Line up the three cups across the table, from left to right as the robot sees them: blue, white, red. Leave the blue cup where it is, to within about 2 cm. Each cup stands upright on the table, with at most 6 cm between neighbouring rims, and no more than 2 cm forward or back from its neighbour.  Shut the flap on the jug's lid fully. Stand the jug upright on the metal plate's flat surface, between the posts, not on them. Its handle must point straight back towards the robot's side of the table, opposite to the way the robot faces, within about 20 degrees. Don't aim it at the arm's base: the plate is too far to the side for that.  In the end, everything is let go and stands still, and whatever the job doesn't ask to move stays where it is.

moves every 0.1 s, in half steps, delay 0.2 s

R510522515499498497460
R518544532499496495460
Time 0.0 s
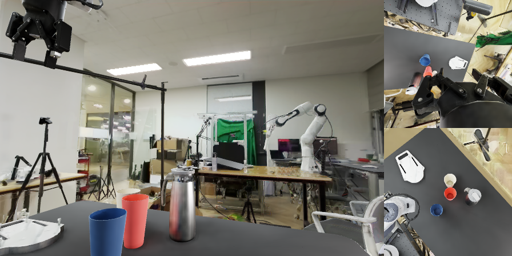C495 R409459351477596514405475516087e406404224

R528564547498494492460
R536578557497492489464
R539582560497490486475
R539582560497490486485
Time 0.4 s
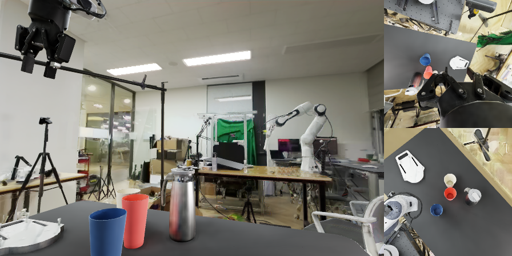C495 R412467356479597512404477516046e407401229

R539580560497490486495
R539576560497490486500
R541576560498488485500
R540574561498488485500
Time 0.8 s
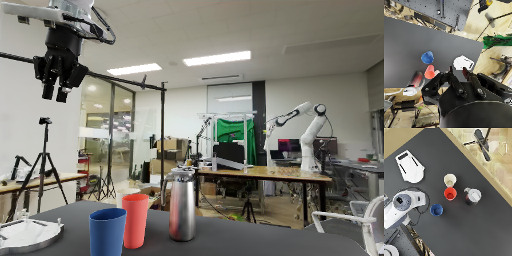C495 R415478363483598510403482513036e408398239

R542572562498488487500
R541570564498490487500
R543570568498490487500
R543568568497490486500
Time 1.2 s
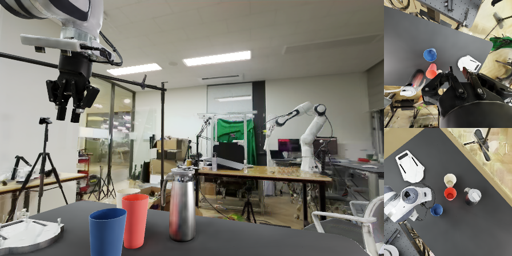C495 R420489370488599508401487509036e411396250

R542570570497488486500
R541570571498488487500
R541570571498488487500
R541572571497490489500
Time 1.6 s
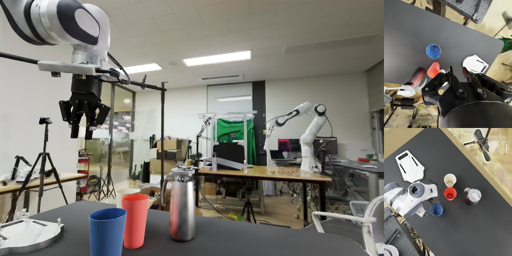C495 R426502379494600505400494505036e414396264

R541572571497490489500
R541570571497490489500
R540572573498490487500
R540572573498490487500
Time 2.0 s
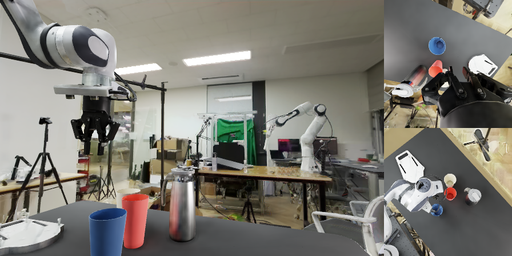C495 R430512386498600504400498502036e416397276

R539572572498490487500
R539570572497492489500
R538566569497494489500
R535558565499496490500
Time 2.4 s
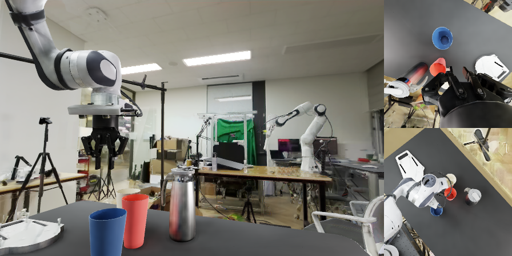C495 R435523394503600502400503496036e420401288

R533548557501498491500
R527530544501498494500
R524522538501500494500
R522516534501500494500
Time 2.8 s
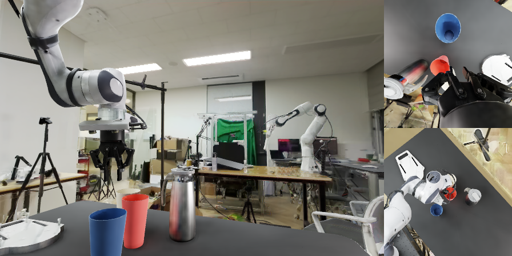C495 R439532401506600500400506493036e422406299

R520514533501500494500
R518514529501500494500
R517514526501500494500
R515514525501500494500
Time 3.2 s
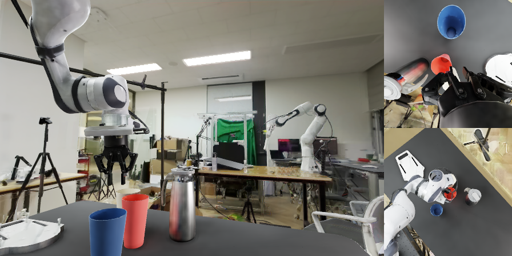C495 R440535403507600500401507492036e423408302

R515512525501500494500
R515510525502500492500
R513506522501500494500
R510502518503502495500
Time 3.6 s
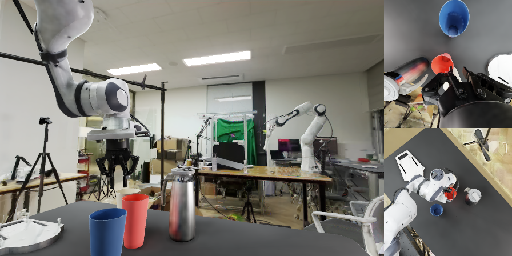C495 R441537405509600500401509491036e424410304

R510498515
R508496514
R509496512
R507496511
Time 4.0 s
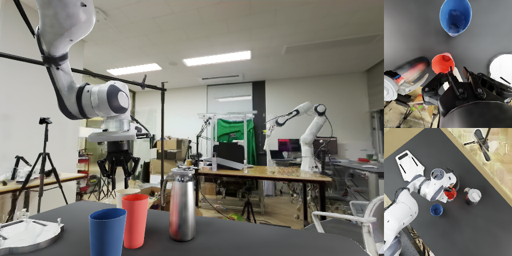C495 R442538406509600500401509491036e424411306

R506496510
R503498507
R502500504
hold
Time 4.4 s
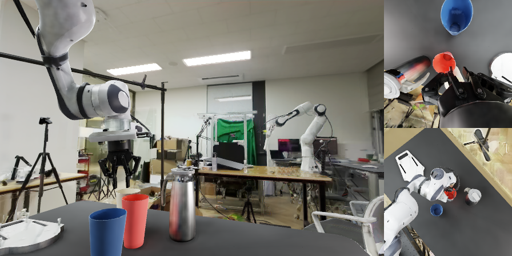C495 R442537407511599501401511492036e424411306

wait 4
R500518500
R503536499
R503556499
R505568499
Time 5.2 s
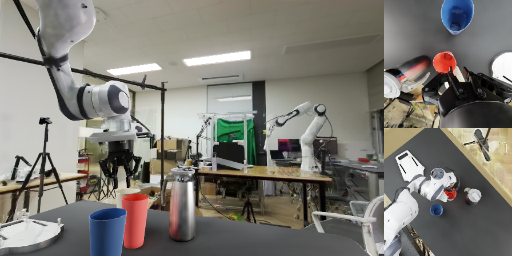C495 R443539408511599501401511492036e424412307

R504572498
R504568498
R504548498
R503530499
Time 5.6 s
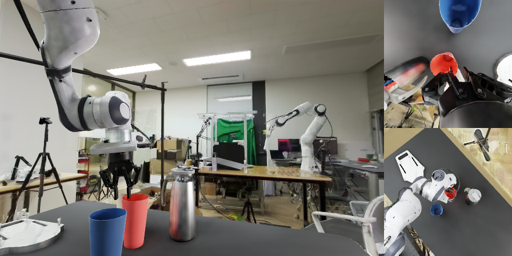C495 R444549407511599501401511492036e425415311

R502512501500500500463
R502500501500500500463
R499496502500500500467
R500496500500500500478
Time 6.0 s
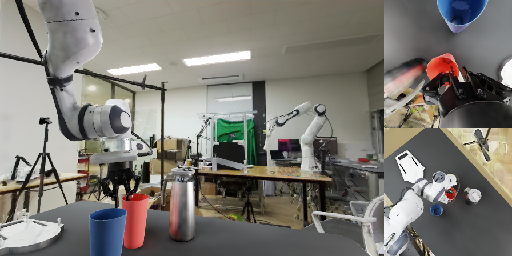C495 R444553407511599501401511492022e426417313

R498496499500500500488
R499498497
R499478497
R499458497
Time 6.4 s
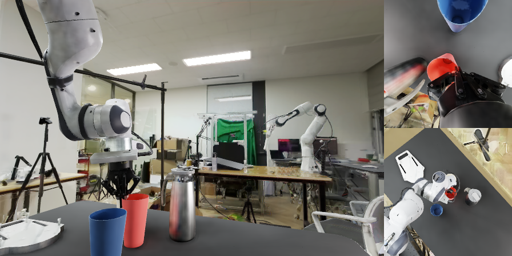C495 R444553408511599501401511491003e426417313

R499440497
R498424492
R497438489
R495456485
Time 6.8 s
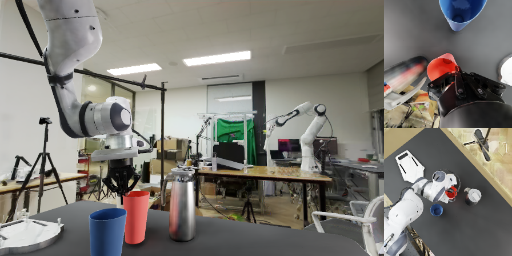C495 R444548409511599502401512492003e426416312

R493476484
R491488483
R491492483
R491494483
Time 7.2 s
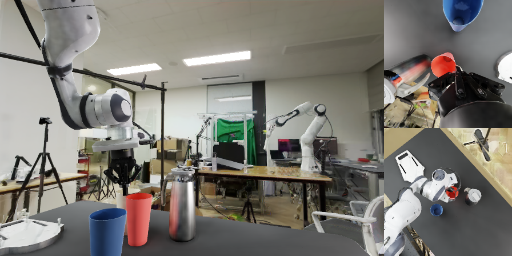C495 R445544409512599502401512492000e425414310

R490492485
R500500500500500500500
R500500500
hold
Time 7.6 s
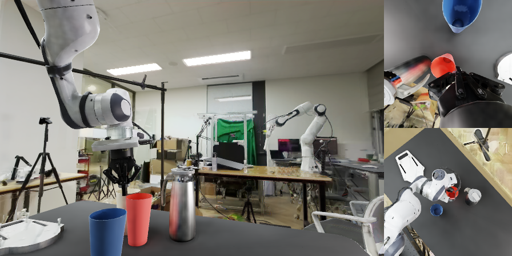C495 R444543408512599501401512492000e425414309

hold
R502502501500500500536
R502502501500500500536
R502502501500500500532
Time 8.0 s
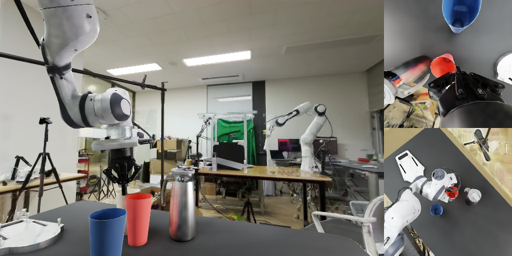C495 R444543408512599501401512492003e425414309

R502500501500500500522
R504516509499500502513
R508534519
R510552518
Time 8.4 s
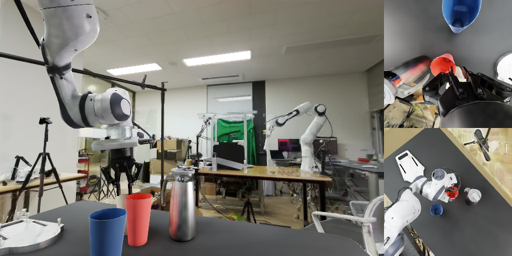C495 R444544408512599501401512492036e425414310

R511568521
R510560522
R509546524
R508526526503500502463
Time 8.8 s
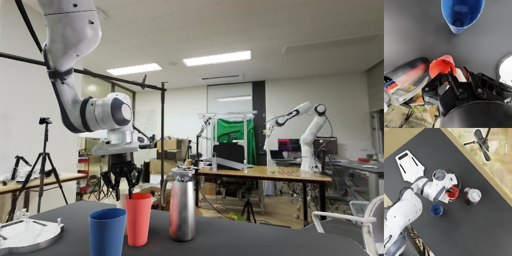C495 R445550408511599499401511492036e426416312

R508514526504500500463
R506508525504498500467
R506506522504498500478
R507508520503498499488
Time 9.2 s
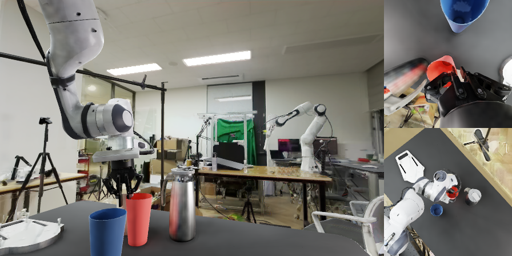C495 R445552408511599499401511492007e426418314

R505508519
R506488517
R503468514
R502450508
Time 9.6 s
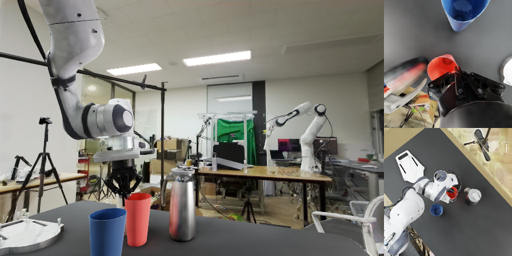C495 R446552410511599500401511492003e426418314

R500436500
R498444492
R497456486
R494472483
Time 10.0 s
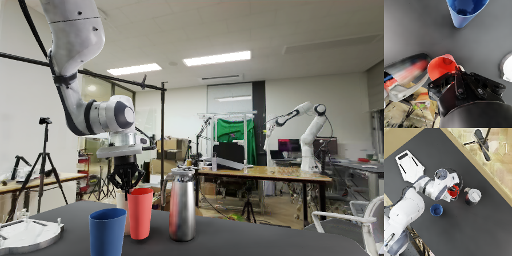C495 R447546413512599502401512492003e426417313

R494484483
R493490484
R494494487
R494496490
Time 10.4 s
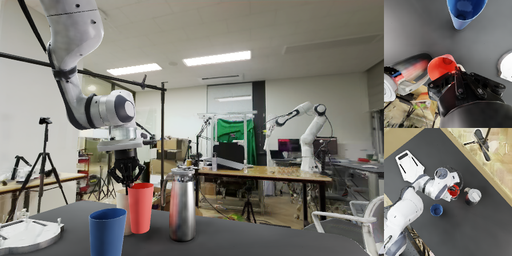C495 R447544412512599501401512492003e426416312

R497498493
R499500495
hold
hold
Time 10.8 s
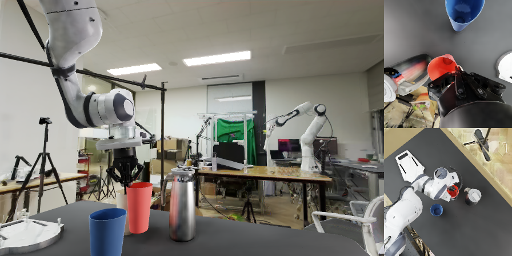C495 R446543411512599500401512491003e425415311

hold
R502500504
R502500504
R502500504
R502500504
R501500503
R500500504
R500500504
R500500504
R500500504
R500500504
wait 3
R524502484500506500497
R548502466500512500497
R567502447500518500497
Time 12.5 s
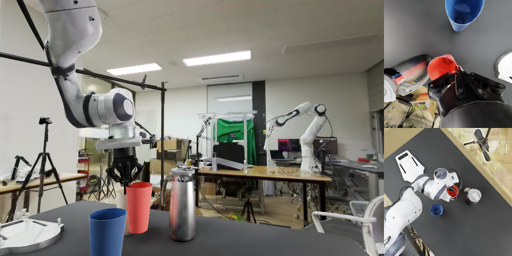C495 R446543410511599501401511492003e426415310

R577500430500520500497
R575498421500520500497
R550496436500514500497
R542496434500514500497
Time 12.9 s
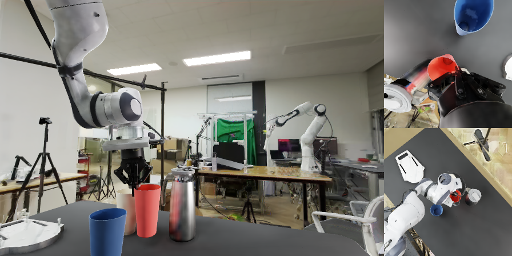C495 R457544404511599499401511501003e428413308

R540496429500514500497
R548498419500518500497
R540498433501514498497
R539496428501514498497
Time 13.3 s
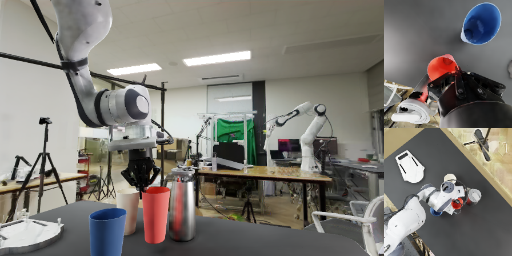C495 R465544395511599498401511508003e430411304

R537496422501516498497
R541496412500518500497
R531496428500516500497
R532496426500516500497
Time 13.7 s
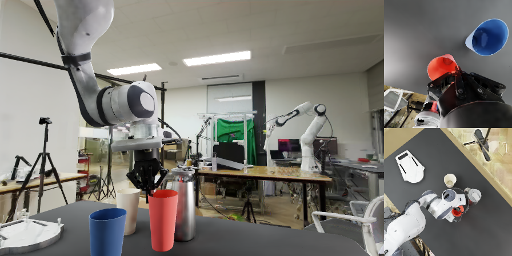C495 R472544386511599498402511515003e431408300

R535496423501518498497
R538496413503520499497
R529496429503516499497
R530494427503516499497
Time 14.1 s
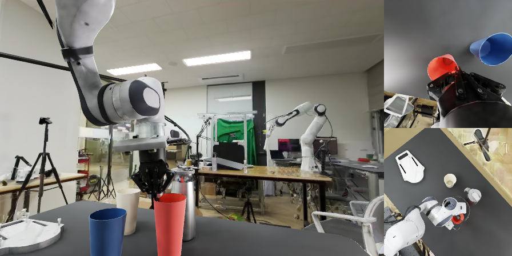C495 R479544374511599497403511523003e432406295

R529494424500518500497
R537494415500520500497
R528496433501516498497
R530496430501516498497
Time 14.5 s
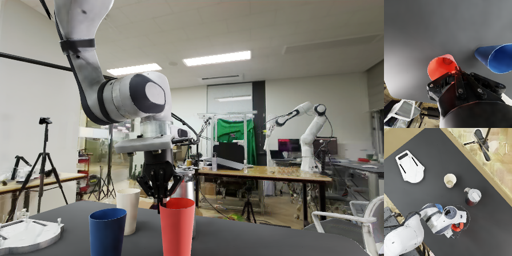C495 R484544365510599496405511530003e432404291

R529496429501516498497
R531496428501516498497
R526496437501514498497
R519508453501510498497
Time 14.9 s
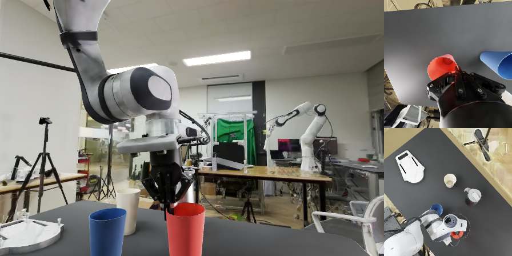C495 R490544355510599495408511538003e433402287

R510520468501506498497
R504528477
R503530483
R504530489
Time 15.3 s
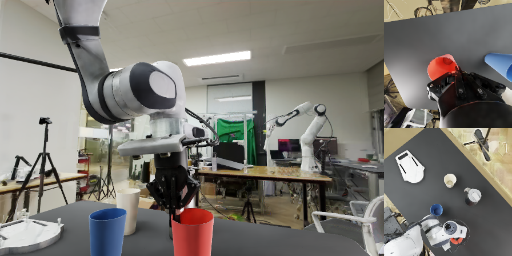C495 R492545350510599495410511541003e433402285

R506530494
R505526496
R507524497
R507522497
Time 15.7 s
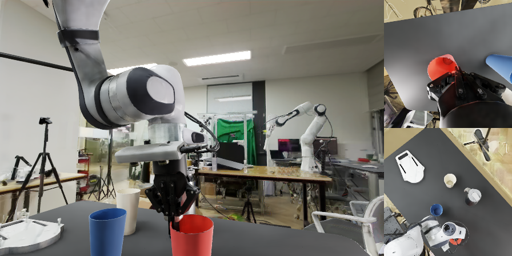C495 R492548349510599496410511541002e434403287

R507522497
R507524497
R507520497
R505516499
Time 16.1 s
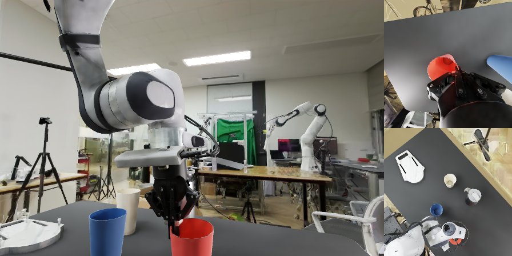C495 R492550349510599496410511541002e435403288

R505512499
R505510499
R505508499
R505508499
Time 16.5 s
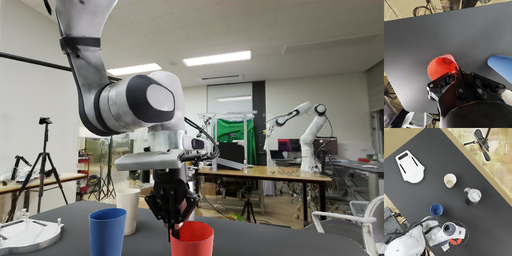C495 R492551349510599496410511541002e435404289

R505508499
R503506499
R502504501
hold
hold
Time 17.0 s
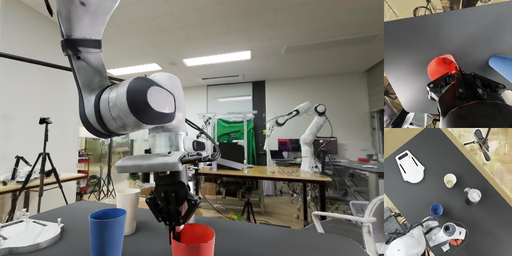C495 R492552348510599495410511542002e436404289

hold
R501500503500500500534
R501500503500500500534
R501498503500500500531
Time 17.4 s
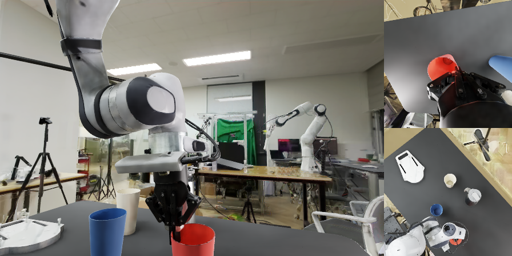C495 R492552349510599495410511542005e435404289

R499498502500502500521
R497474501500502500511
R495450501
R485408510
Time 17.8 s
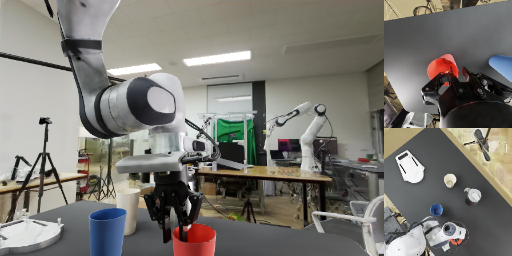C495 R493552349511599496410511541037e435403288

R474370512
R455384532
R443412545
R432448555
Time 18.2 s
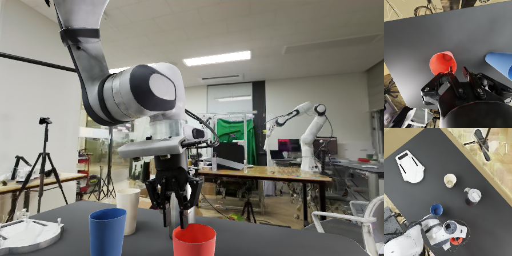C495 R491540353510599496410511542037e432402285

R446478540
R450492545
R454498549
R449500563
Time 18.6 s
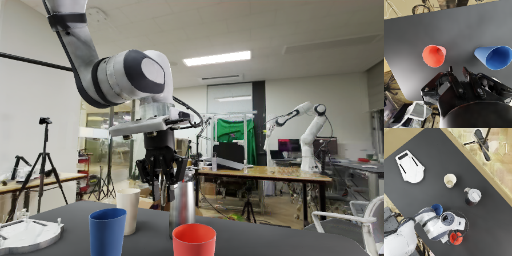C495 R482534362511599497410511542037e428400282

R458502552
R457504556
R455504559
R450502568
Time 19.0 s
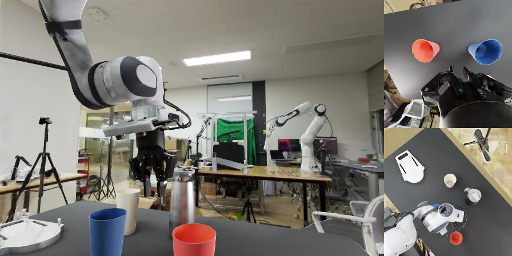C495 R476534371511599497410511541037e427401286

R458502554
R456502558
R454502561
R449502570
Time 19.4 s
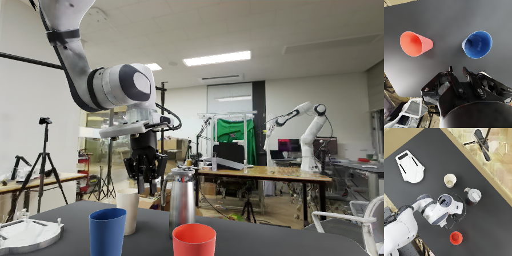C495 R468535382511599497410511541037e426403292

R457502556
R456504558496502502500
R454504561496502502500
R449502570496504502500
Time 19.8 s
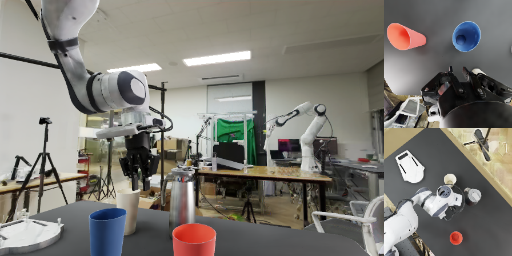C495 R462535390511599497409511541037e426406297

R457502556493504503500
R455502559493504503500
R453502563496504502500
R448502571
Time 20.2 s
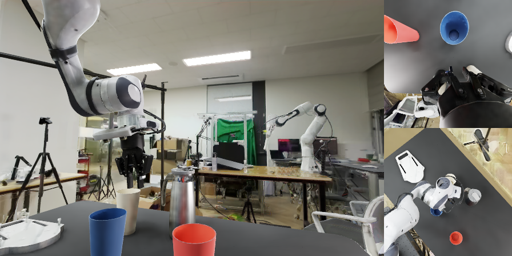C495 R454536401511599497409512541037e425409303

R457502556
R455502559496502502500
R455502564493504503500
R450502572493504503500
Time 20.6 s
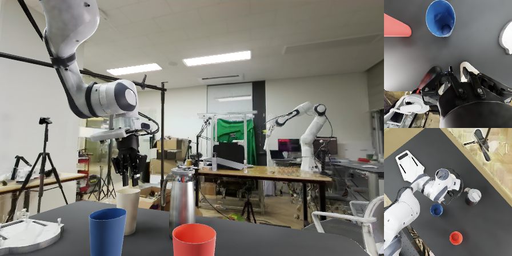C495 R448536409511599498409511541037e423413308

R460500560496504502500
R456502562
R457502560496504502500
R457500560496504502500
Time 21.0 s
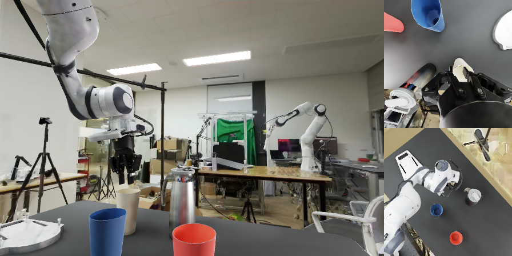C495 R441537419511599497409511541037e422418314

R461500558496504502500
R474500540496504502500
R480500533495504504500
R484498527495504504500
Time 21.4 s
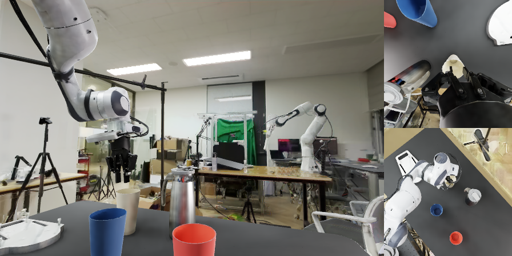C495 R435537427511599497409512541037e420422319

R483496525496504502500
R483496520496504502500
R483496518496504502500
R486496515496504502500
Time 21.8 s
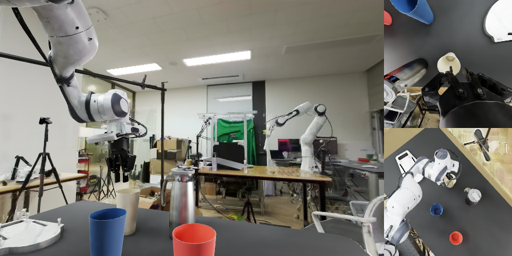C495 R433538431511599497409511541037e420426322

R487496513496504502500
R488496512496504502500
R490496508496504502500
R493496503496504502500
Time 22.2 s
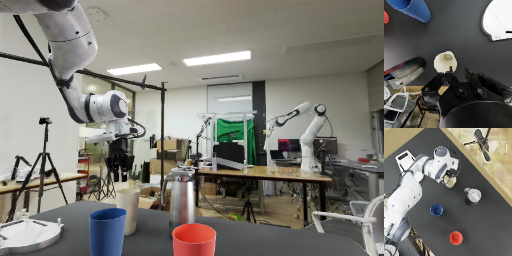C495 R431538434511599497409511541037e419428324

R497494501496504502500
R499494497495504504500
R500492496495504504500
R499494495496504502500
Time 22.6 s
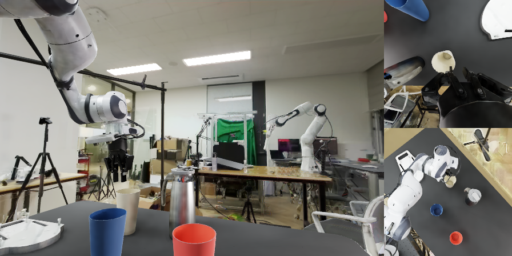C495 R430538435511599497409512541037e419429325

R500494493496504502500
R500494496
R500496496
hold
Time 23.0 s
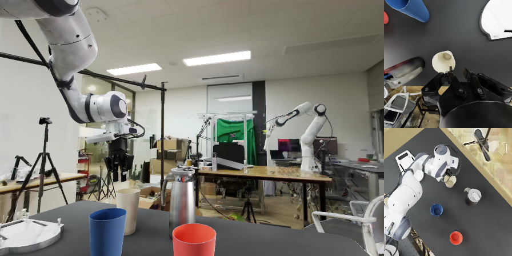C495 R430538435511599496410512542037e419429325

hold
hold
hold
hold
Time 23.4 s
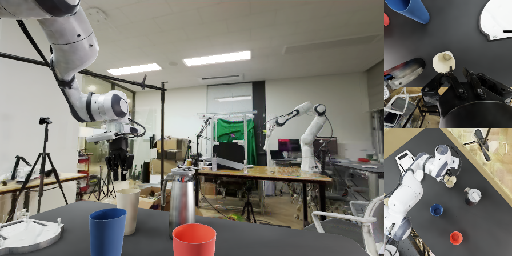C495 R430537434510599495410511542037e419430325

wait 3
R501520498
R505538496
R506558494
R509570496
R511574497
R511572497
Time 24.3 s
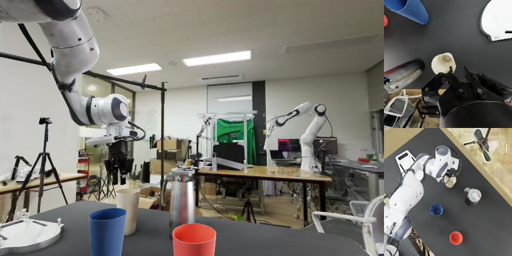C495 R430543434510599494410512542037e420432326

R510550499
R509532501
R507512500504498498463
R506502501504498498463
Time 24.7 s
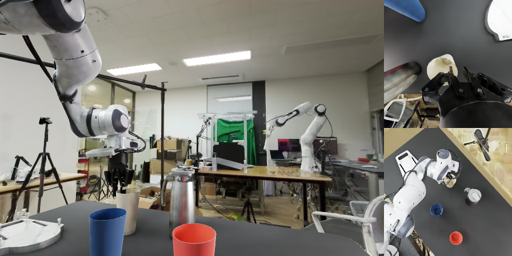C495 R431553433509599493410511542037e420435329

R506498501504498498467
R506498501504498498478
R506496501504498498488
R506496501
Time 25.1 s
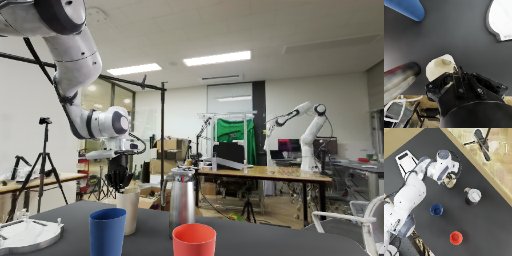C495 R431553433509599493410511542003e420436329

R507478500
R507458497
R505440496
R502426492
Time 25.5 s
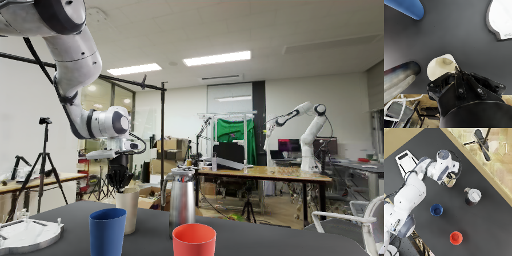C495 R431551434509599495410510543003e420435328

R501440487
R500458484
R500478481
R500490481
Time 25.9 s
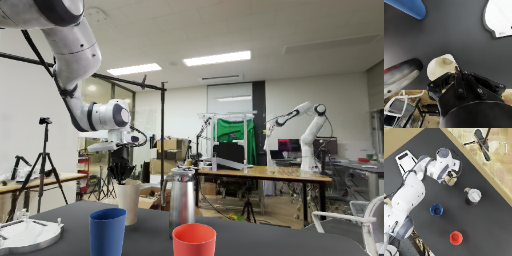C495 R432544435510599497410510543003e420433327

R500494481
R499492483
R499490486
R499490490
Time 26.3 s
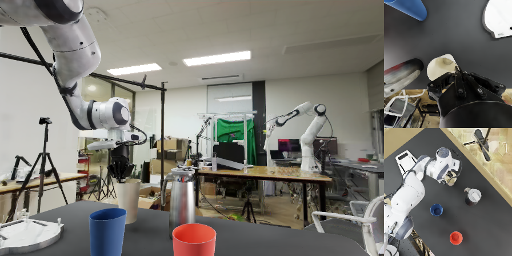C495 R432544434510599496410511543003e420431326

R501492494
R501496498
hold
hold
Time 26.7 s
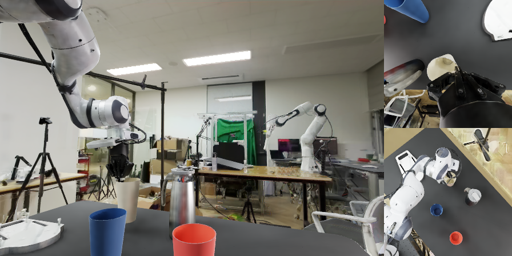C495 R431543433510599495410511542003e420430326

R499504502
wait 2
R501502503
R501502503
R501502503
R500502504
R500502504
R500502504
R500502504
R500502504
R500502504
R500502504
R518502485502510501497
R538504467502520501497
R558504446502532501497
R568500429502538501497
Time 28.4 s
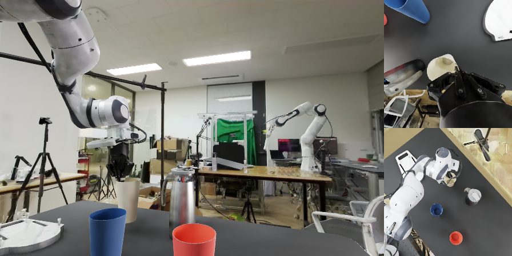C495 R435544431510599494411512545003e421429325

R565492422502538501497
R563488419502540501497
R558486416502540501497
R554488418502540501497
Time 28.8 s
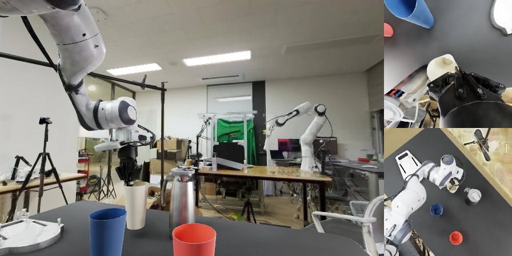C495 R446545423510599492421512560003e423426322

R555490416502540501497
R555492416503540502497
R553492420503540502497
R554492418503540502497
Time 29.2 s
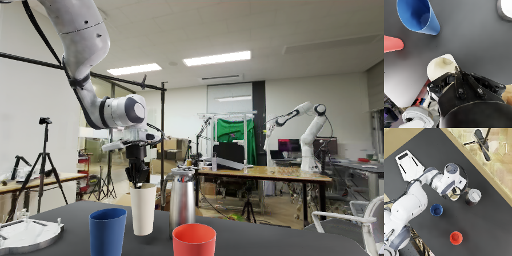C495 R455545414508599490431513571003e425422318

R555492419503540502497
R552492421503538499497
R548492417503540499497
R541492412503540499497
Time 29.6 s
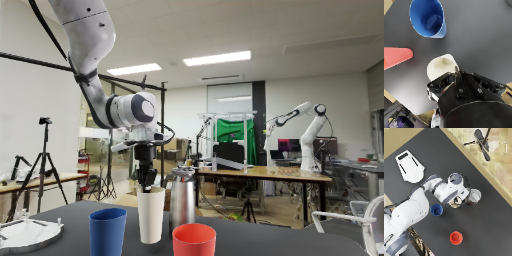C495 R466545404507599489445513583003e427418314

R535492414503540502497
R523490407503540502497
R511490399503540502497
R502490399504538500497
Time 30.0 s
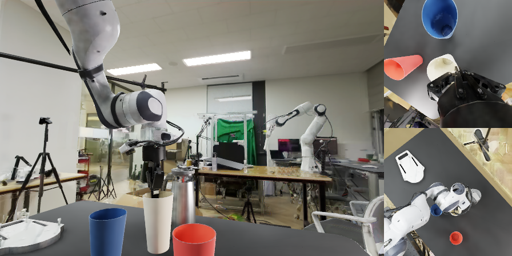C495 R474546392505599488461513591003e429414309

R490490396504540500497
R484490397504538500497
R480490404504536500497
R480488428504528500497
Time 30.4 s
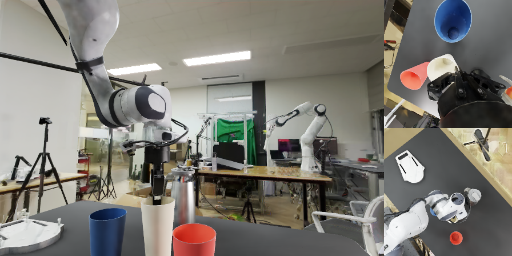C495 R476546379503599487478513597003e429410303

R481502449504520500497
R483512466504514500497
R486522477504510500497
R487524483503508499497
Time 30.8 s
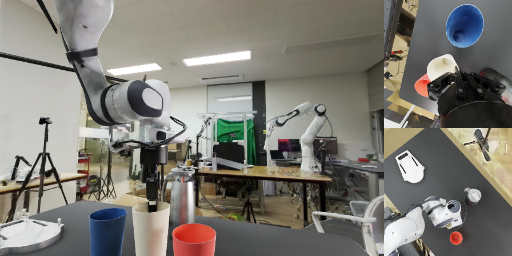C495 R475547370502599488488512598003e428407298

R491522488502506501497
R494522494502506501497
R496516500
R497518501
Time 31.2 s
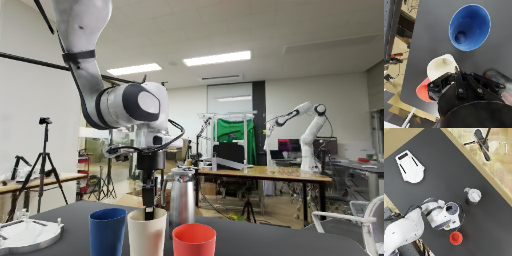C495 R474550368501599488489512599003e428407298

R497518501
R496518502
R496520502
R496516502
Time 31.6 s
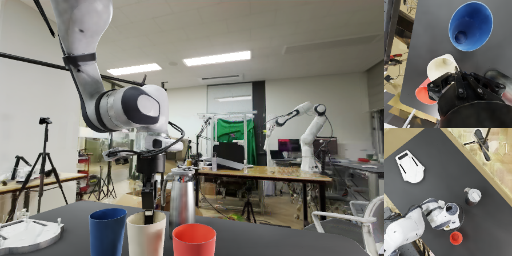C495 R474551368501599488490512599003e429408300

R496512502
R495508501
R495504504
R495504501
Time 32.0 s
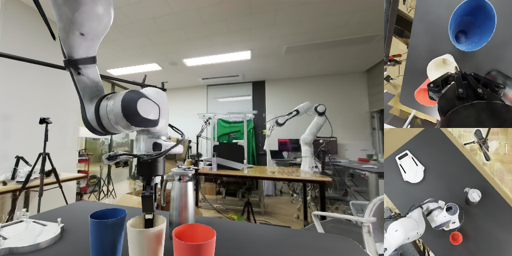C495 R474553367501599488491512599003e429408301

R495502501
R496502500
R496502500
R496502500
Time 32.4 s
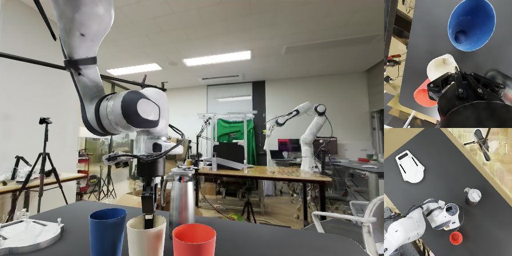C495 R474553368501599489491511599003e429408301

R496502500
R495502501501500498533
R495502501501500498533
R496500500500500500531
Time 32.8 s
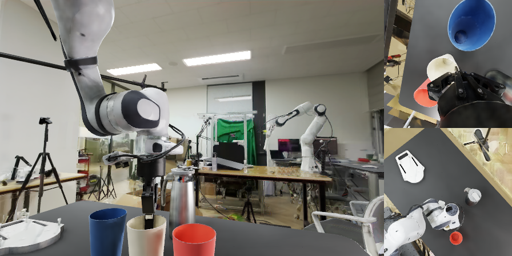C495 R474553368501599489491511599005e429408301

R498498496498502499521
R502472501498502499511
R502448504
R503406511
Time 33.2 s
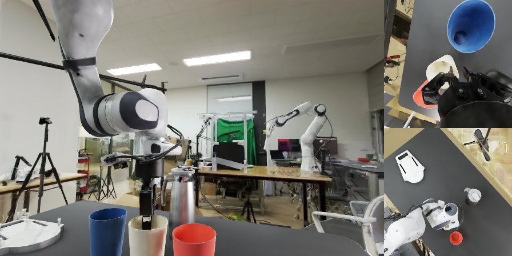C495 R474554368501599489491511599037e429408300

R504368516
R518350536499504495463
R533346554499512490463
R547360573499518486467
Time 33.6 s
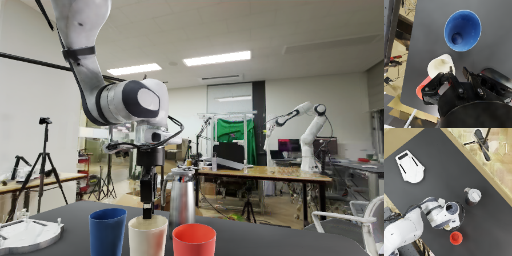C495 R473541372500600491493509599032e428405295

R556376585499522483478
R559406584499522483488
R558428582496520484500
R560446578494518483500
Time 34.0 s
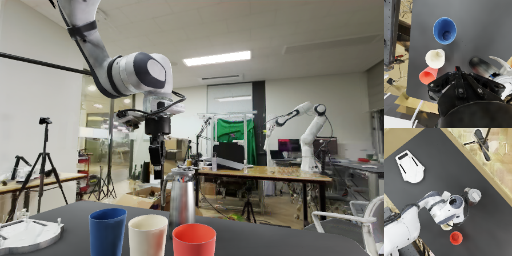C495 R478521384504600495504505600000e427403292

R551468556492512486500
R552478561492512486500
R556482566492514486500
R560480578493516484500
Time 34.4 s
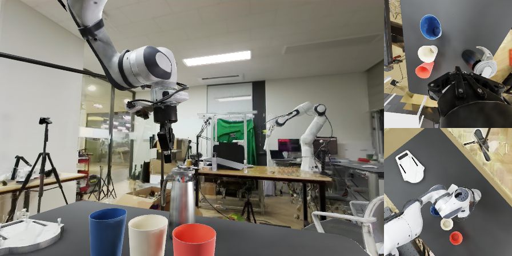C495 R484515394508600496512503599000e427406297

R552484561494512487500
R553490564494510487500
R551496563494510487500
R549496562494512487500
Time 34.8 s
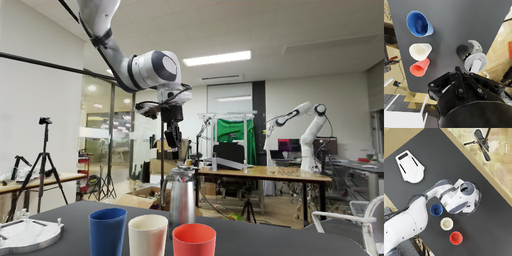C495 R489513404512599497519501598000e429410304

R547498558494512487500
R540498547493510489500
R535498539494508490500
R530496532493506491500
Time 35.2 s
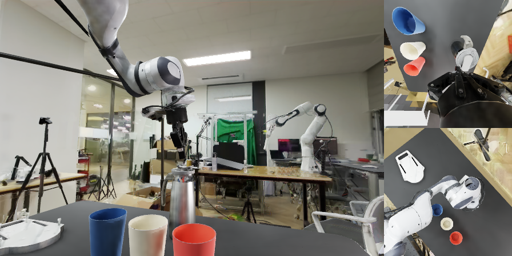C495 R494514413515599497525499597000e430416311

R527494525493504491500
R524494522492504493500
R524494519494504494500
R524494519494504494500
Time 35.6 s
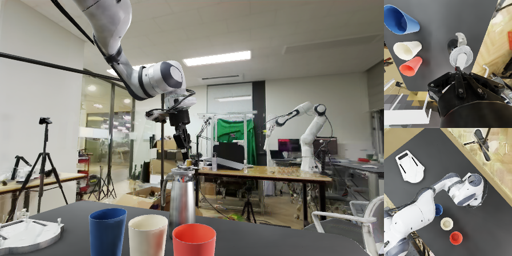C495 R496514417517598496527499596000e431420315

R522496518494504494500
R520496514494504494500
R516494508494502494500
R514494504493502496500
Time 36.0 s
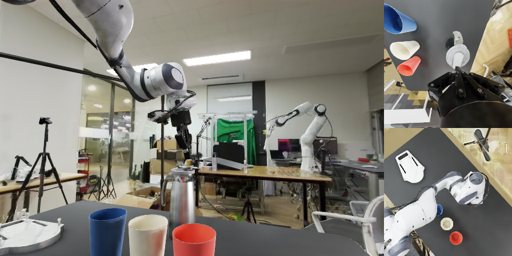C495 R498514419518598496528498596000e432422316

R513492498495502497500
R513492498495502497500
R511492497495502497500
R510494499495500497500
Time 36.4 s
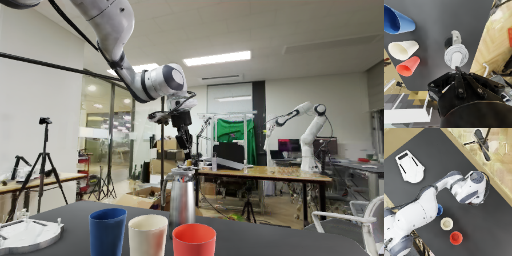C495 R498514419519598496529499596000e432423317

R506496501
hold
hold
hold
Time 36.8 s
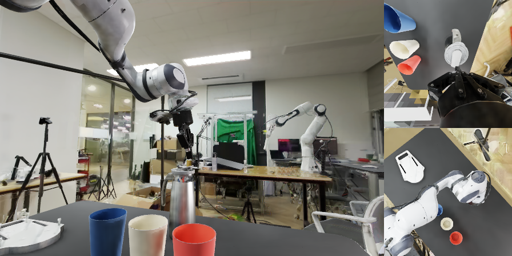C495 R499514420519598494530500596000e432424318

hold
R500498496
R500498496
hold
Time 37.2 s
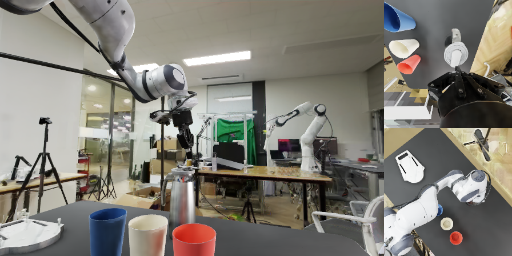C495 R499514420520598494529500596000e432424318

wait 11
R498506496
R498512499
R498514499
R499518502
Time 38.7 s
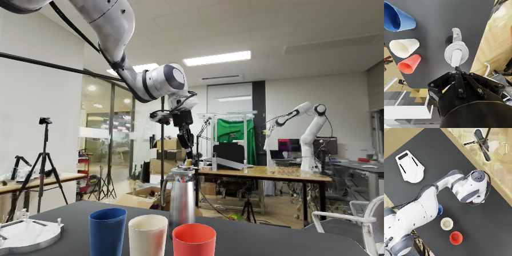C495 R500514419520598493529501596000e432424318

R500520504
R500520507
R502522508
R501522510
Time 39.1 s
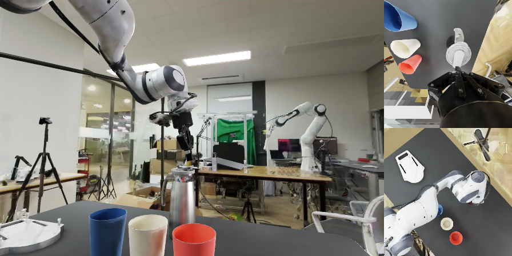C495 R499516418519598492529502596000e432424318

R503522511
R502524513
R503526514
R503524514
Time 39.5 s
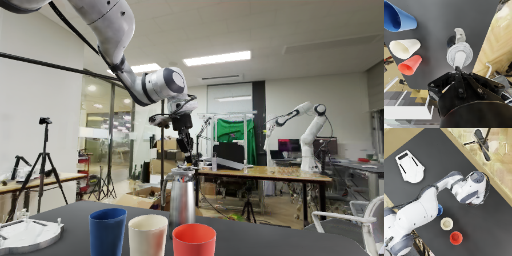C495 R499518417519598492529502596000e432424318

R504526516
R504528516
R504532516
R504534516
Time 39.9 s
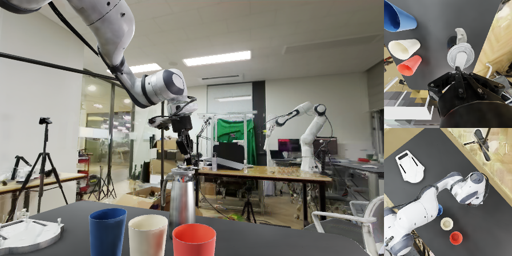C495 R499520417519598492529502596000e432424319

R504534516
R503532518
R503532518
R503536518
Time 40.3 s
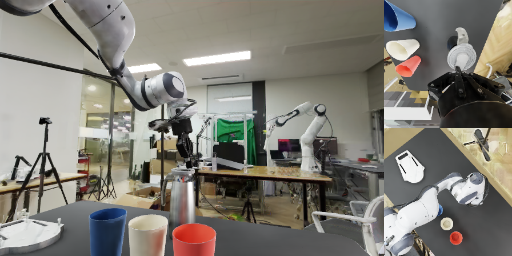C495 R499522417520598492529502596000e432424319

R503542518
R503546518
R500500500500500500500
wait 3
R492480502
R483458506
R456458518500500500540
R433464530502500501540
R422478537503502499540
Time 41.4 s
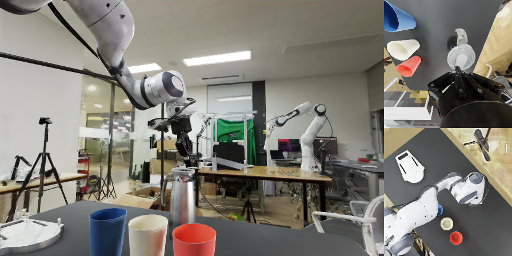C495 R496518418520598493528502596008e430423318

R414496542501502498540
R414506542500502500532
R414512542500502500522
R446510533500502500513
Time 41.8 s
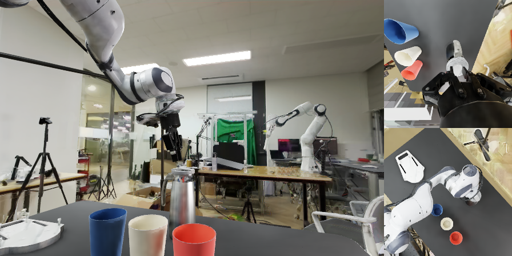C495 R482517423520598493529501596047e426422318

R474538524
R500566516
R511586513
R520594514
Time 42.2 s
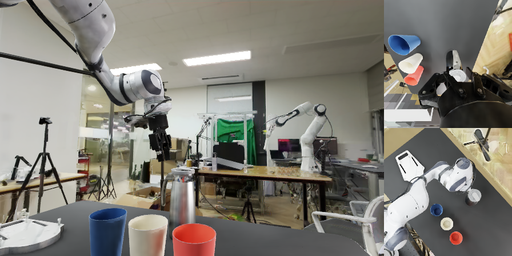C495 R475520424519598492529502596055e424424320

R524594514
R527580514
R526570515
R519550516
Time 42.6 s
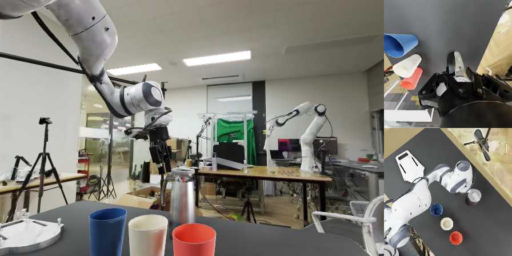C495 R478531424520597491529503596055e424427322

R510534518506500501500
R505522519505500503500
R503514518505500503500
R503512518505500503460
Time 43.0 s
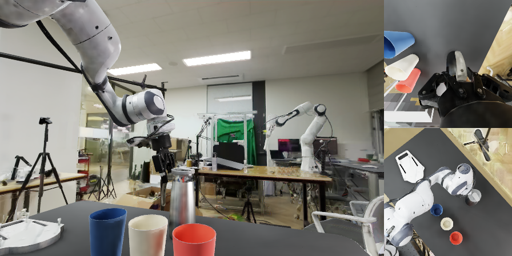C495 R480536423521597491529502596055e425429324

R503512518505500503460
R503510518505500503460
R502510515505500503460
R502508513503500502469
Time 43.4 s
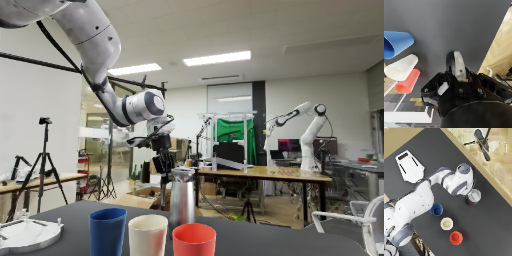C495 R480536424521598492529501596029e425429324

R501508510503500502472
R501506510502500501472
R499504509502500501472
R499502509
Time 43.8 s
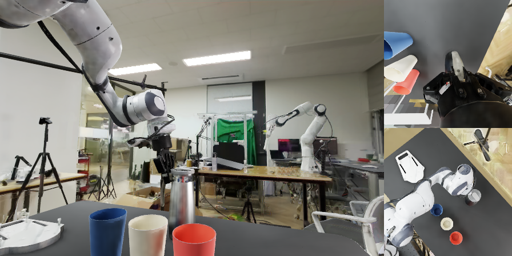C495 R480536425520598493530500596027e426429324

R499498509
R499478509
R499460509
R499426509
R500396507
R499384502
R499382495
R499408490
R499436486
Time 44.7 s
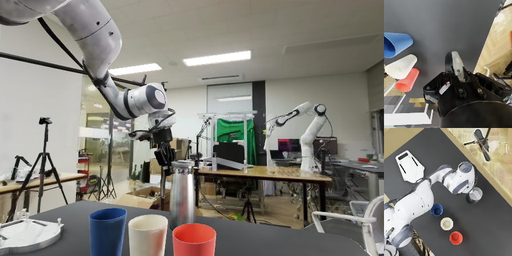C495 R480526427520598495530499595027e426428323

R502460485
R502470485
R501472487
R501472487
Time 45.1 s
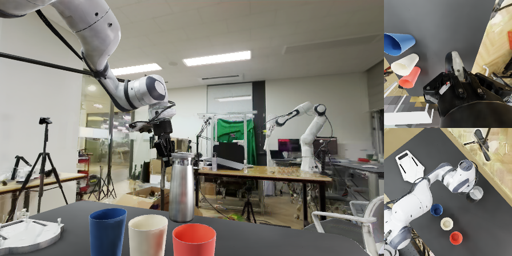C495 R480522427520598495531499595027e426425321

R502472489
R500474493
R498482496
R497492498
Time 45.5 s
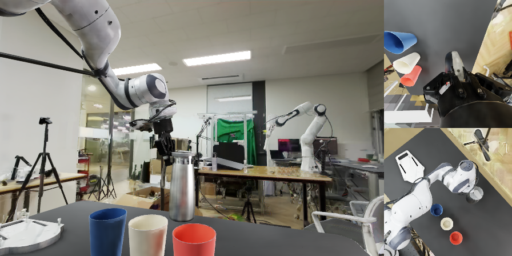C495 R480519426519598494530500596027e425425320

hold
R500506500
R503508499
R505508499
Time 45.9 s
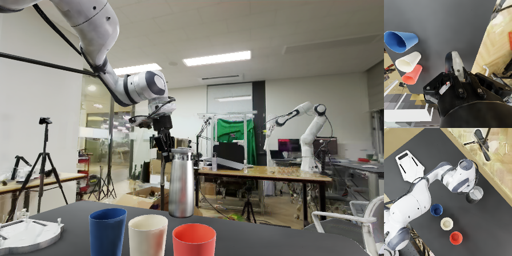C495 R479517426520598494529500596027e425424320

R504508498
R503506499
R502506501
R502502504
R502502504
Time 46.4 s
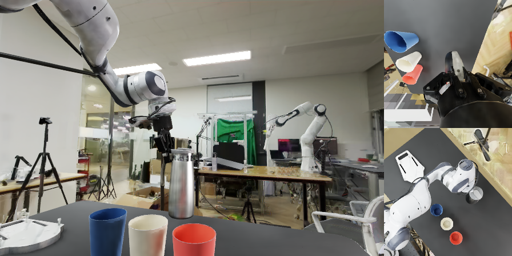C495 R480518425520598493529501596027e425424320

R502500504
R501500505
R501500505
R472500500500490500490
R443502494500480500490
R442500491500482500490
R422498482500478500490
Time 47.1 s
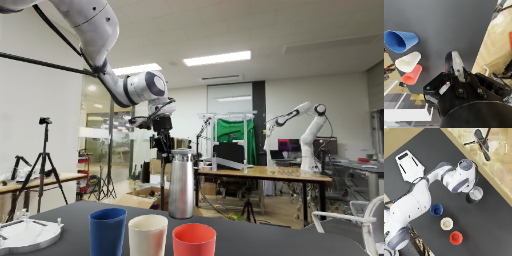C495 R478519426520598494526500596027e424423320

R413492474501474503490
R403488468501468503490
R423486468501476503490
R421486464501474503490
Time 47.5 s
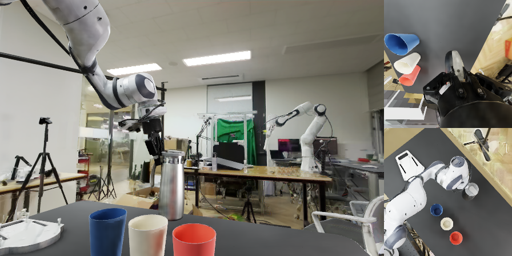C495 R467521426522598496515500599027e420421318

R418488465501472503490
R408490463501468503490
R426490468501476503490
R422488467499476502490
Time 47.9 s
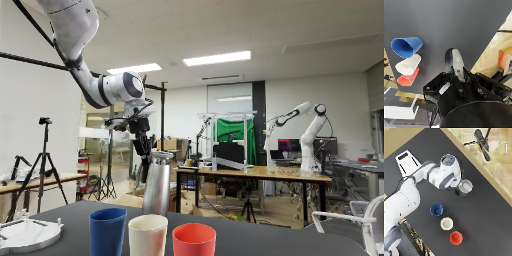C495 R456520424522598499502500600027e417416313

R419488468499472502490
R410488467501468503490
R429488471501476503490
R425488469501476503490
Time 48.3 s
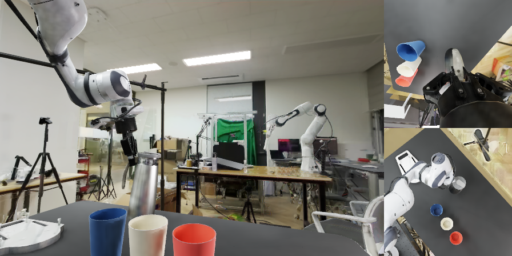C495 R442521422522598502488501599027e414413309

R422488470501474503490
R412488468501468503490
R430488472501476503490
R427486470500474500490
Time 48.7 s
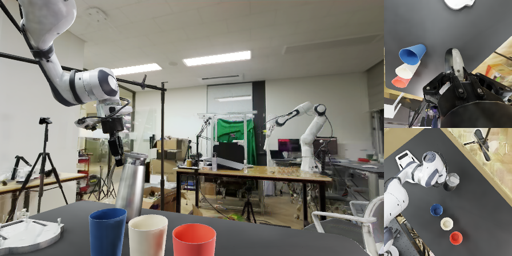C495 R432521420521598504477501597027e412411306

R424486471500472500490
R414488469502470501490
R432488473502476501490
R429488474502476501490
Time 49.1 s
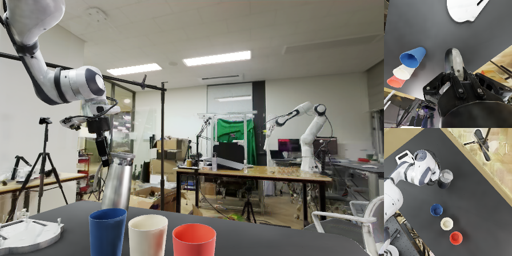C495 R421521418520598507464501593027e410409304

R428486473502472501490
R416486473502470501490
R434486474502476501490
R429486474500476500490
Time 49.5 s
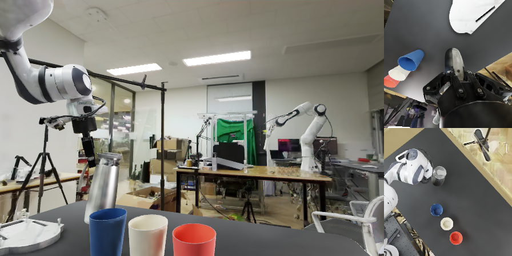C495 R409521416519598509453501588027e408408301

R427486475500472500490
R418488474500470500490
R434488477502476501490
R433488476502476501490
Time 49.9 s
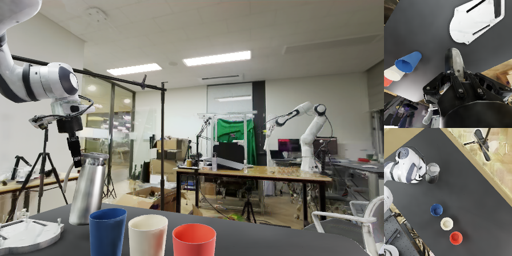C495 R396521413517598512441501580027e406407300

R430486477502472501490
R419486475502470501490
R436486478502476501490
R432486478500476500490
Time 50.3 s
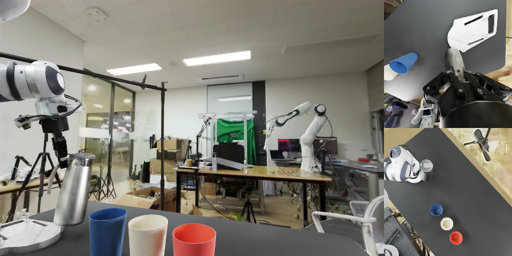C495 R386522412516598514432501573027e404407299

R429486478500472500490
R418486477502470501490
R437486481502476501490
R432488481502476501490
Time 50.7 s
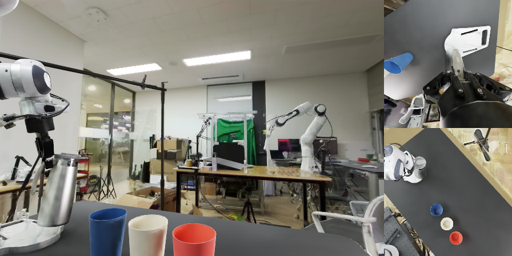C495 R373522409513598515422501563027e402406298

R430488481500474500490
R418490481500470500490
R435490487502476501490
R438502491502478501490
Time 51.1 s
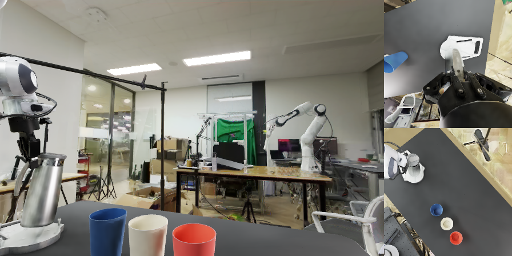C495 R363522406511598516416501554027e400406297

R446514496502480501490
R453520497500484500490
R467532501500488500490
R479534504500494500490
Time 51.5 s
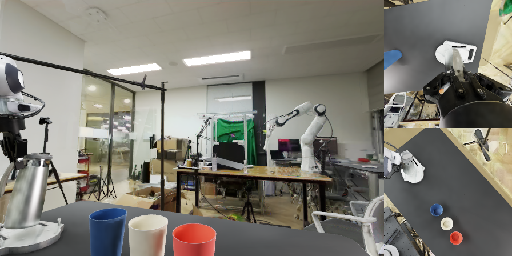C495 R355523404509598518411500545027e398407297

R490532508
R495522509
R497516510
R499520506
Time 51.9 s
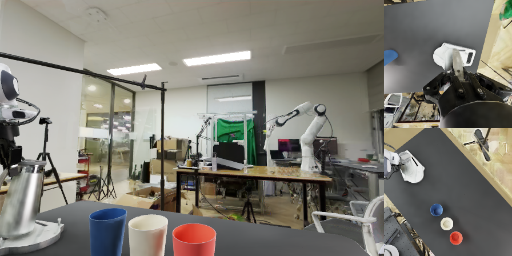C495 R352528404509598518409501542027e397408299

R499518506
R500524504
R500528504
R501534503
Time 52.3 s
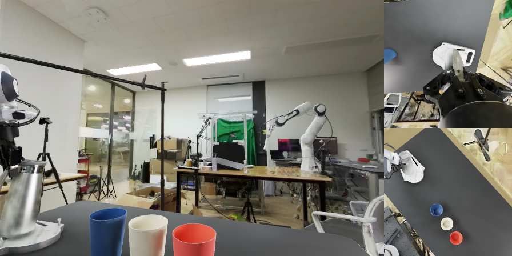C495 R352528404509598519409500542027e397409300

R501538503
R502538501
R504536500
R504534500
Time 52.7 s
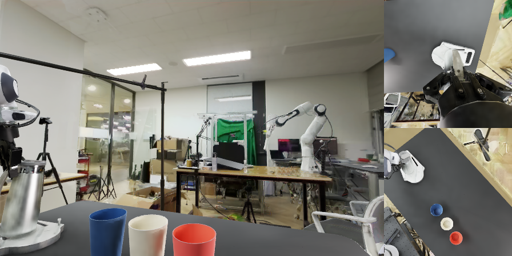C495 R351529405508598520409500541027e396409300

R505532499
R505528499
R505526499
R505526499
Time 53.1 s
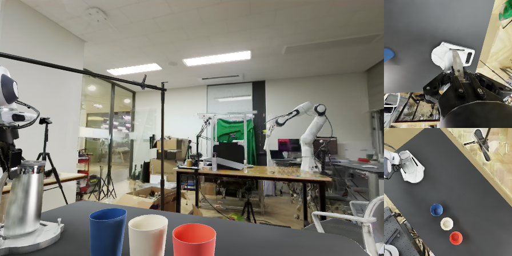C495 R351529405508598519409500541027e396409301

R505526499
R504524500
R504520500
R500500500500500500490
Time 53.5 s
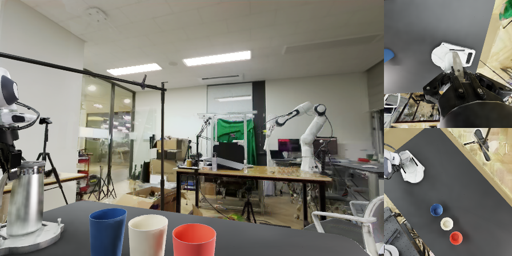C495 R351530405509598519409500541027e396410301

hold
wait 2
R500500500500500500528
R500500500500500500528
R500498500500500500528
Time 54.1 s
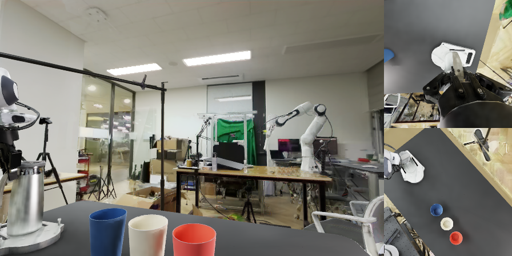C495 R351530405509598519409500541032e396410301

R498496499500500500519
R496468495500500500510
R493444491
R491402480
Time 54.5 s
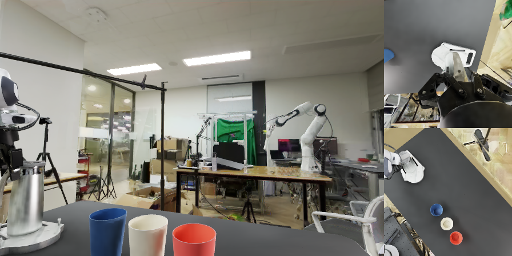C495 R351530405509598519409500541055e396409300

R489370468
R489364461
R488374458
R492416463
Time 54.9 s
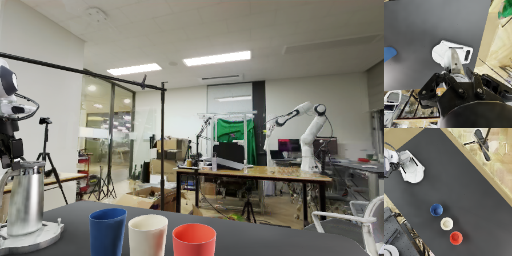C495 R351518405510597521409500541055e398407296

R493456468493498503500
R496484476493498503500
R494498478492498502500
R496498476492498502500
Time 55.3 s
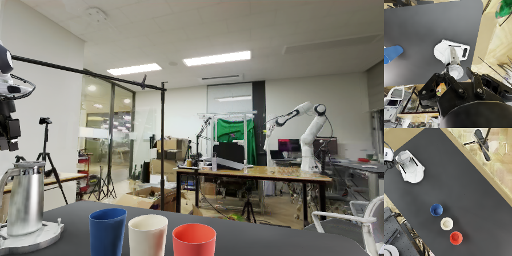C495 R350507403510597522409500542055e399403290

R494498478492498502500
R495496481493498503500
R498494487
R500492493
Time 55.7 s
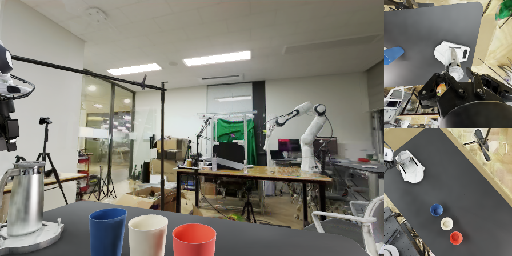C495 R349508401509598520409500541055e399403290

R502494497
R504496498
hold
hold
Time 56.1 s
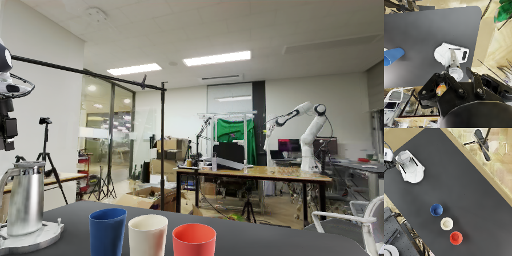C495 R349507400508598519409500541055e400403290

hold
hold
hold
hold
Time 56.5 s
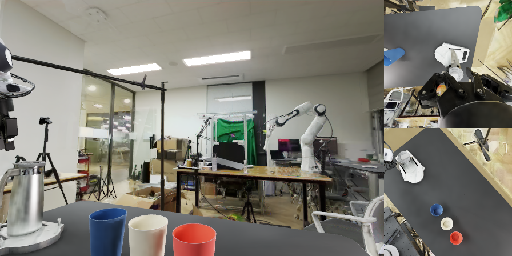C495 R350507400509598519409500541055e400403289

hold
hold
hold
hold
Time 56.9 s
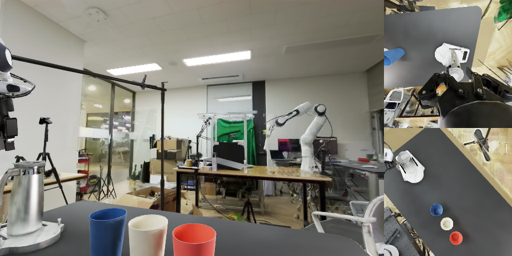C495 R350507400509598519409500541055e400403289

hold
hold
hold
hold
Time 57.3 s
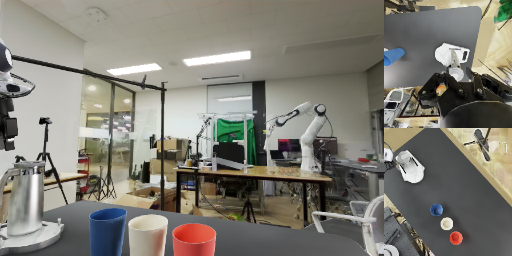C495 R350507400509598519409500541055e400403289

hold
hold
hold
hold
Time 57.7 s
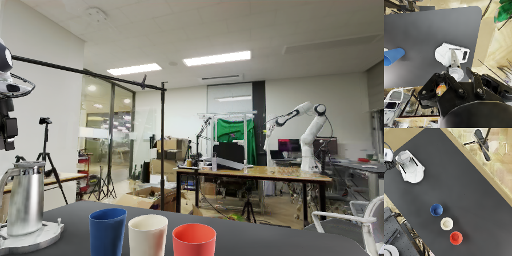C495 R350507400509598519409500541055e400403289

done
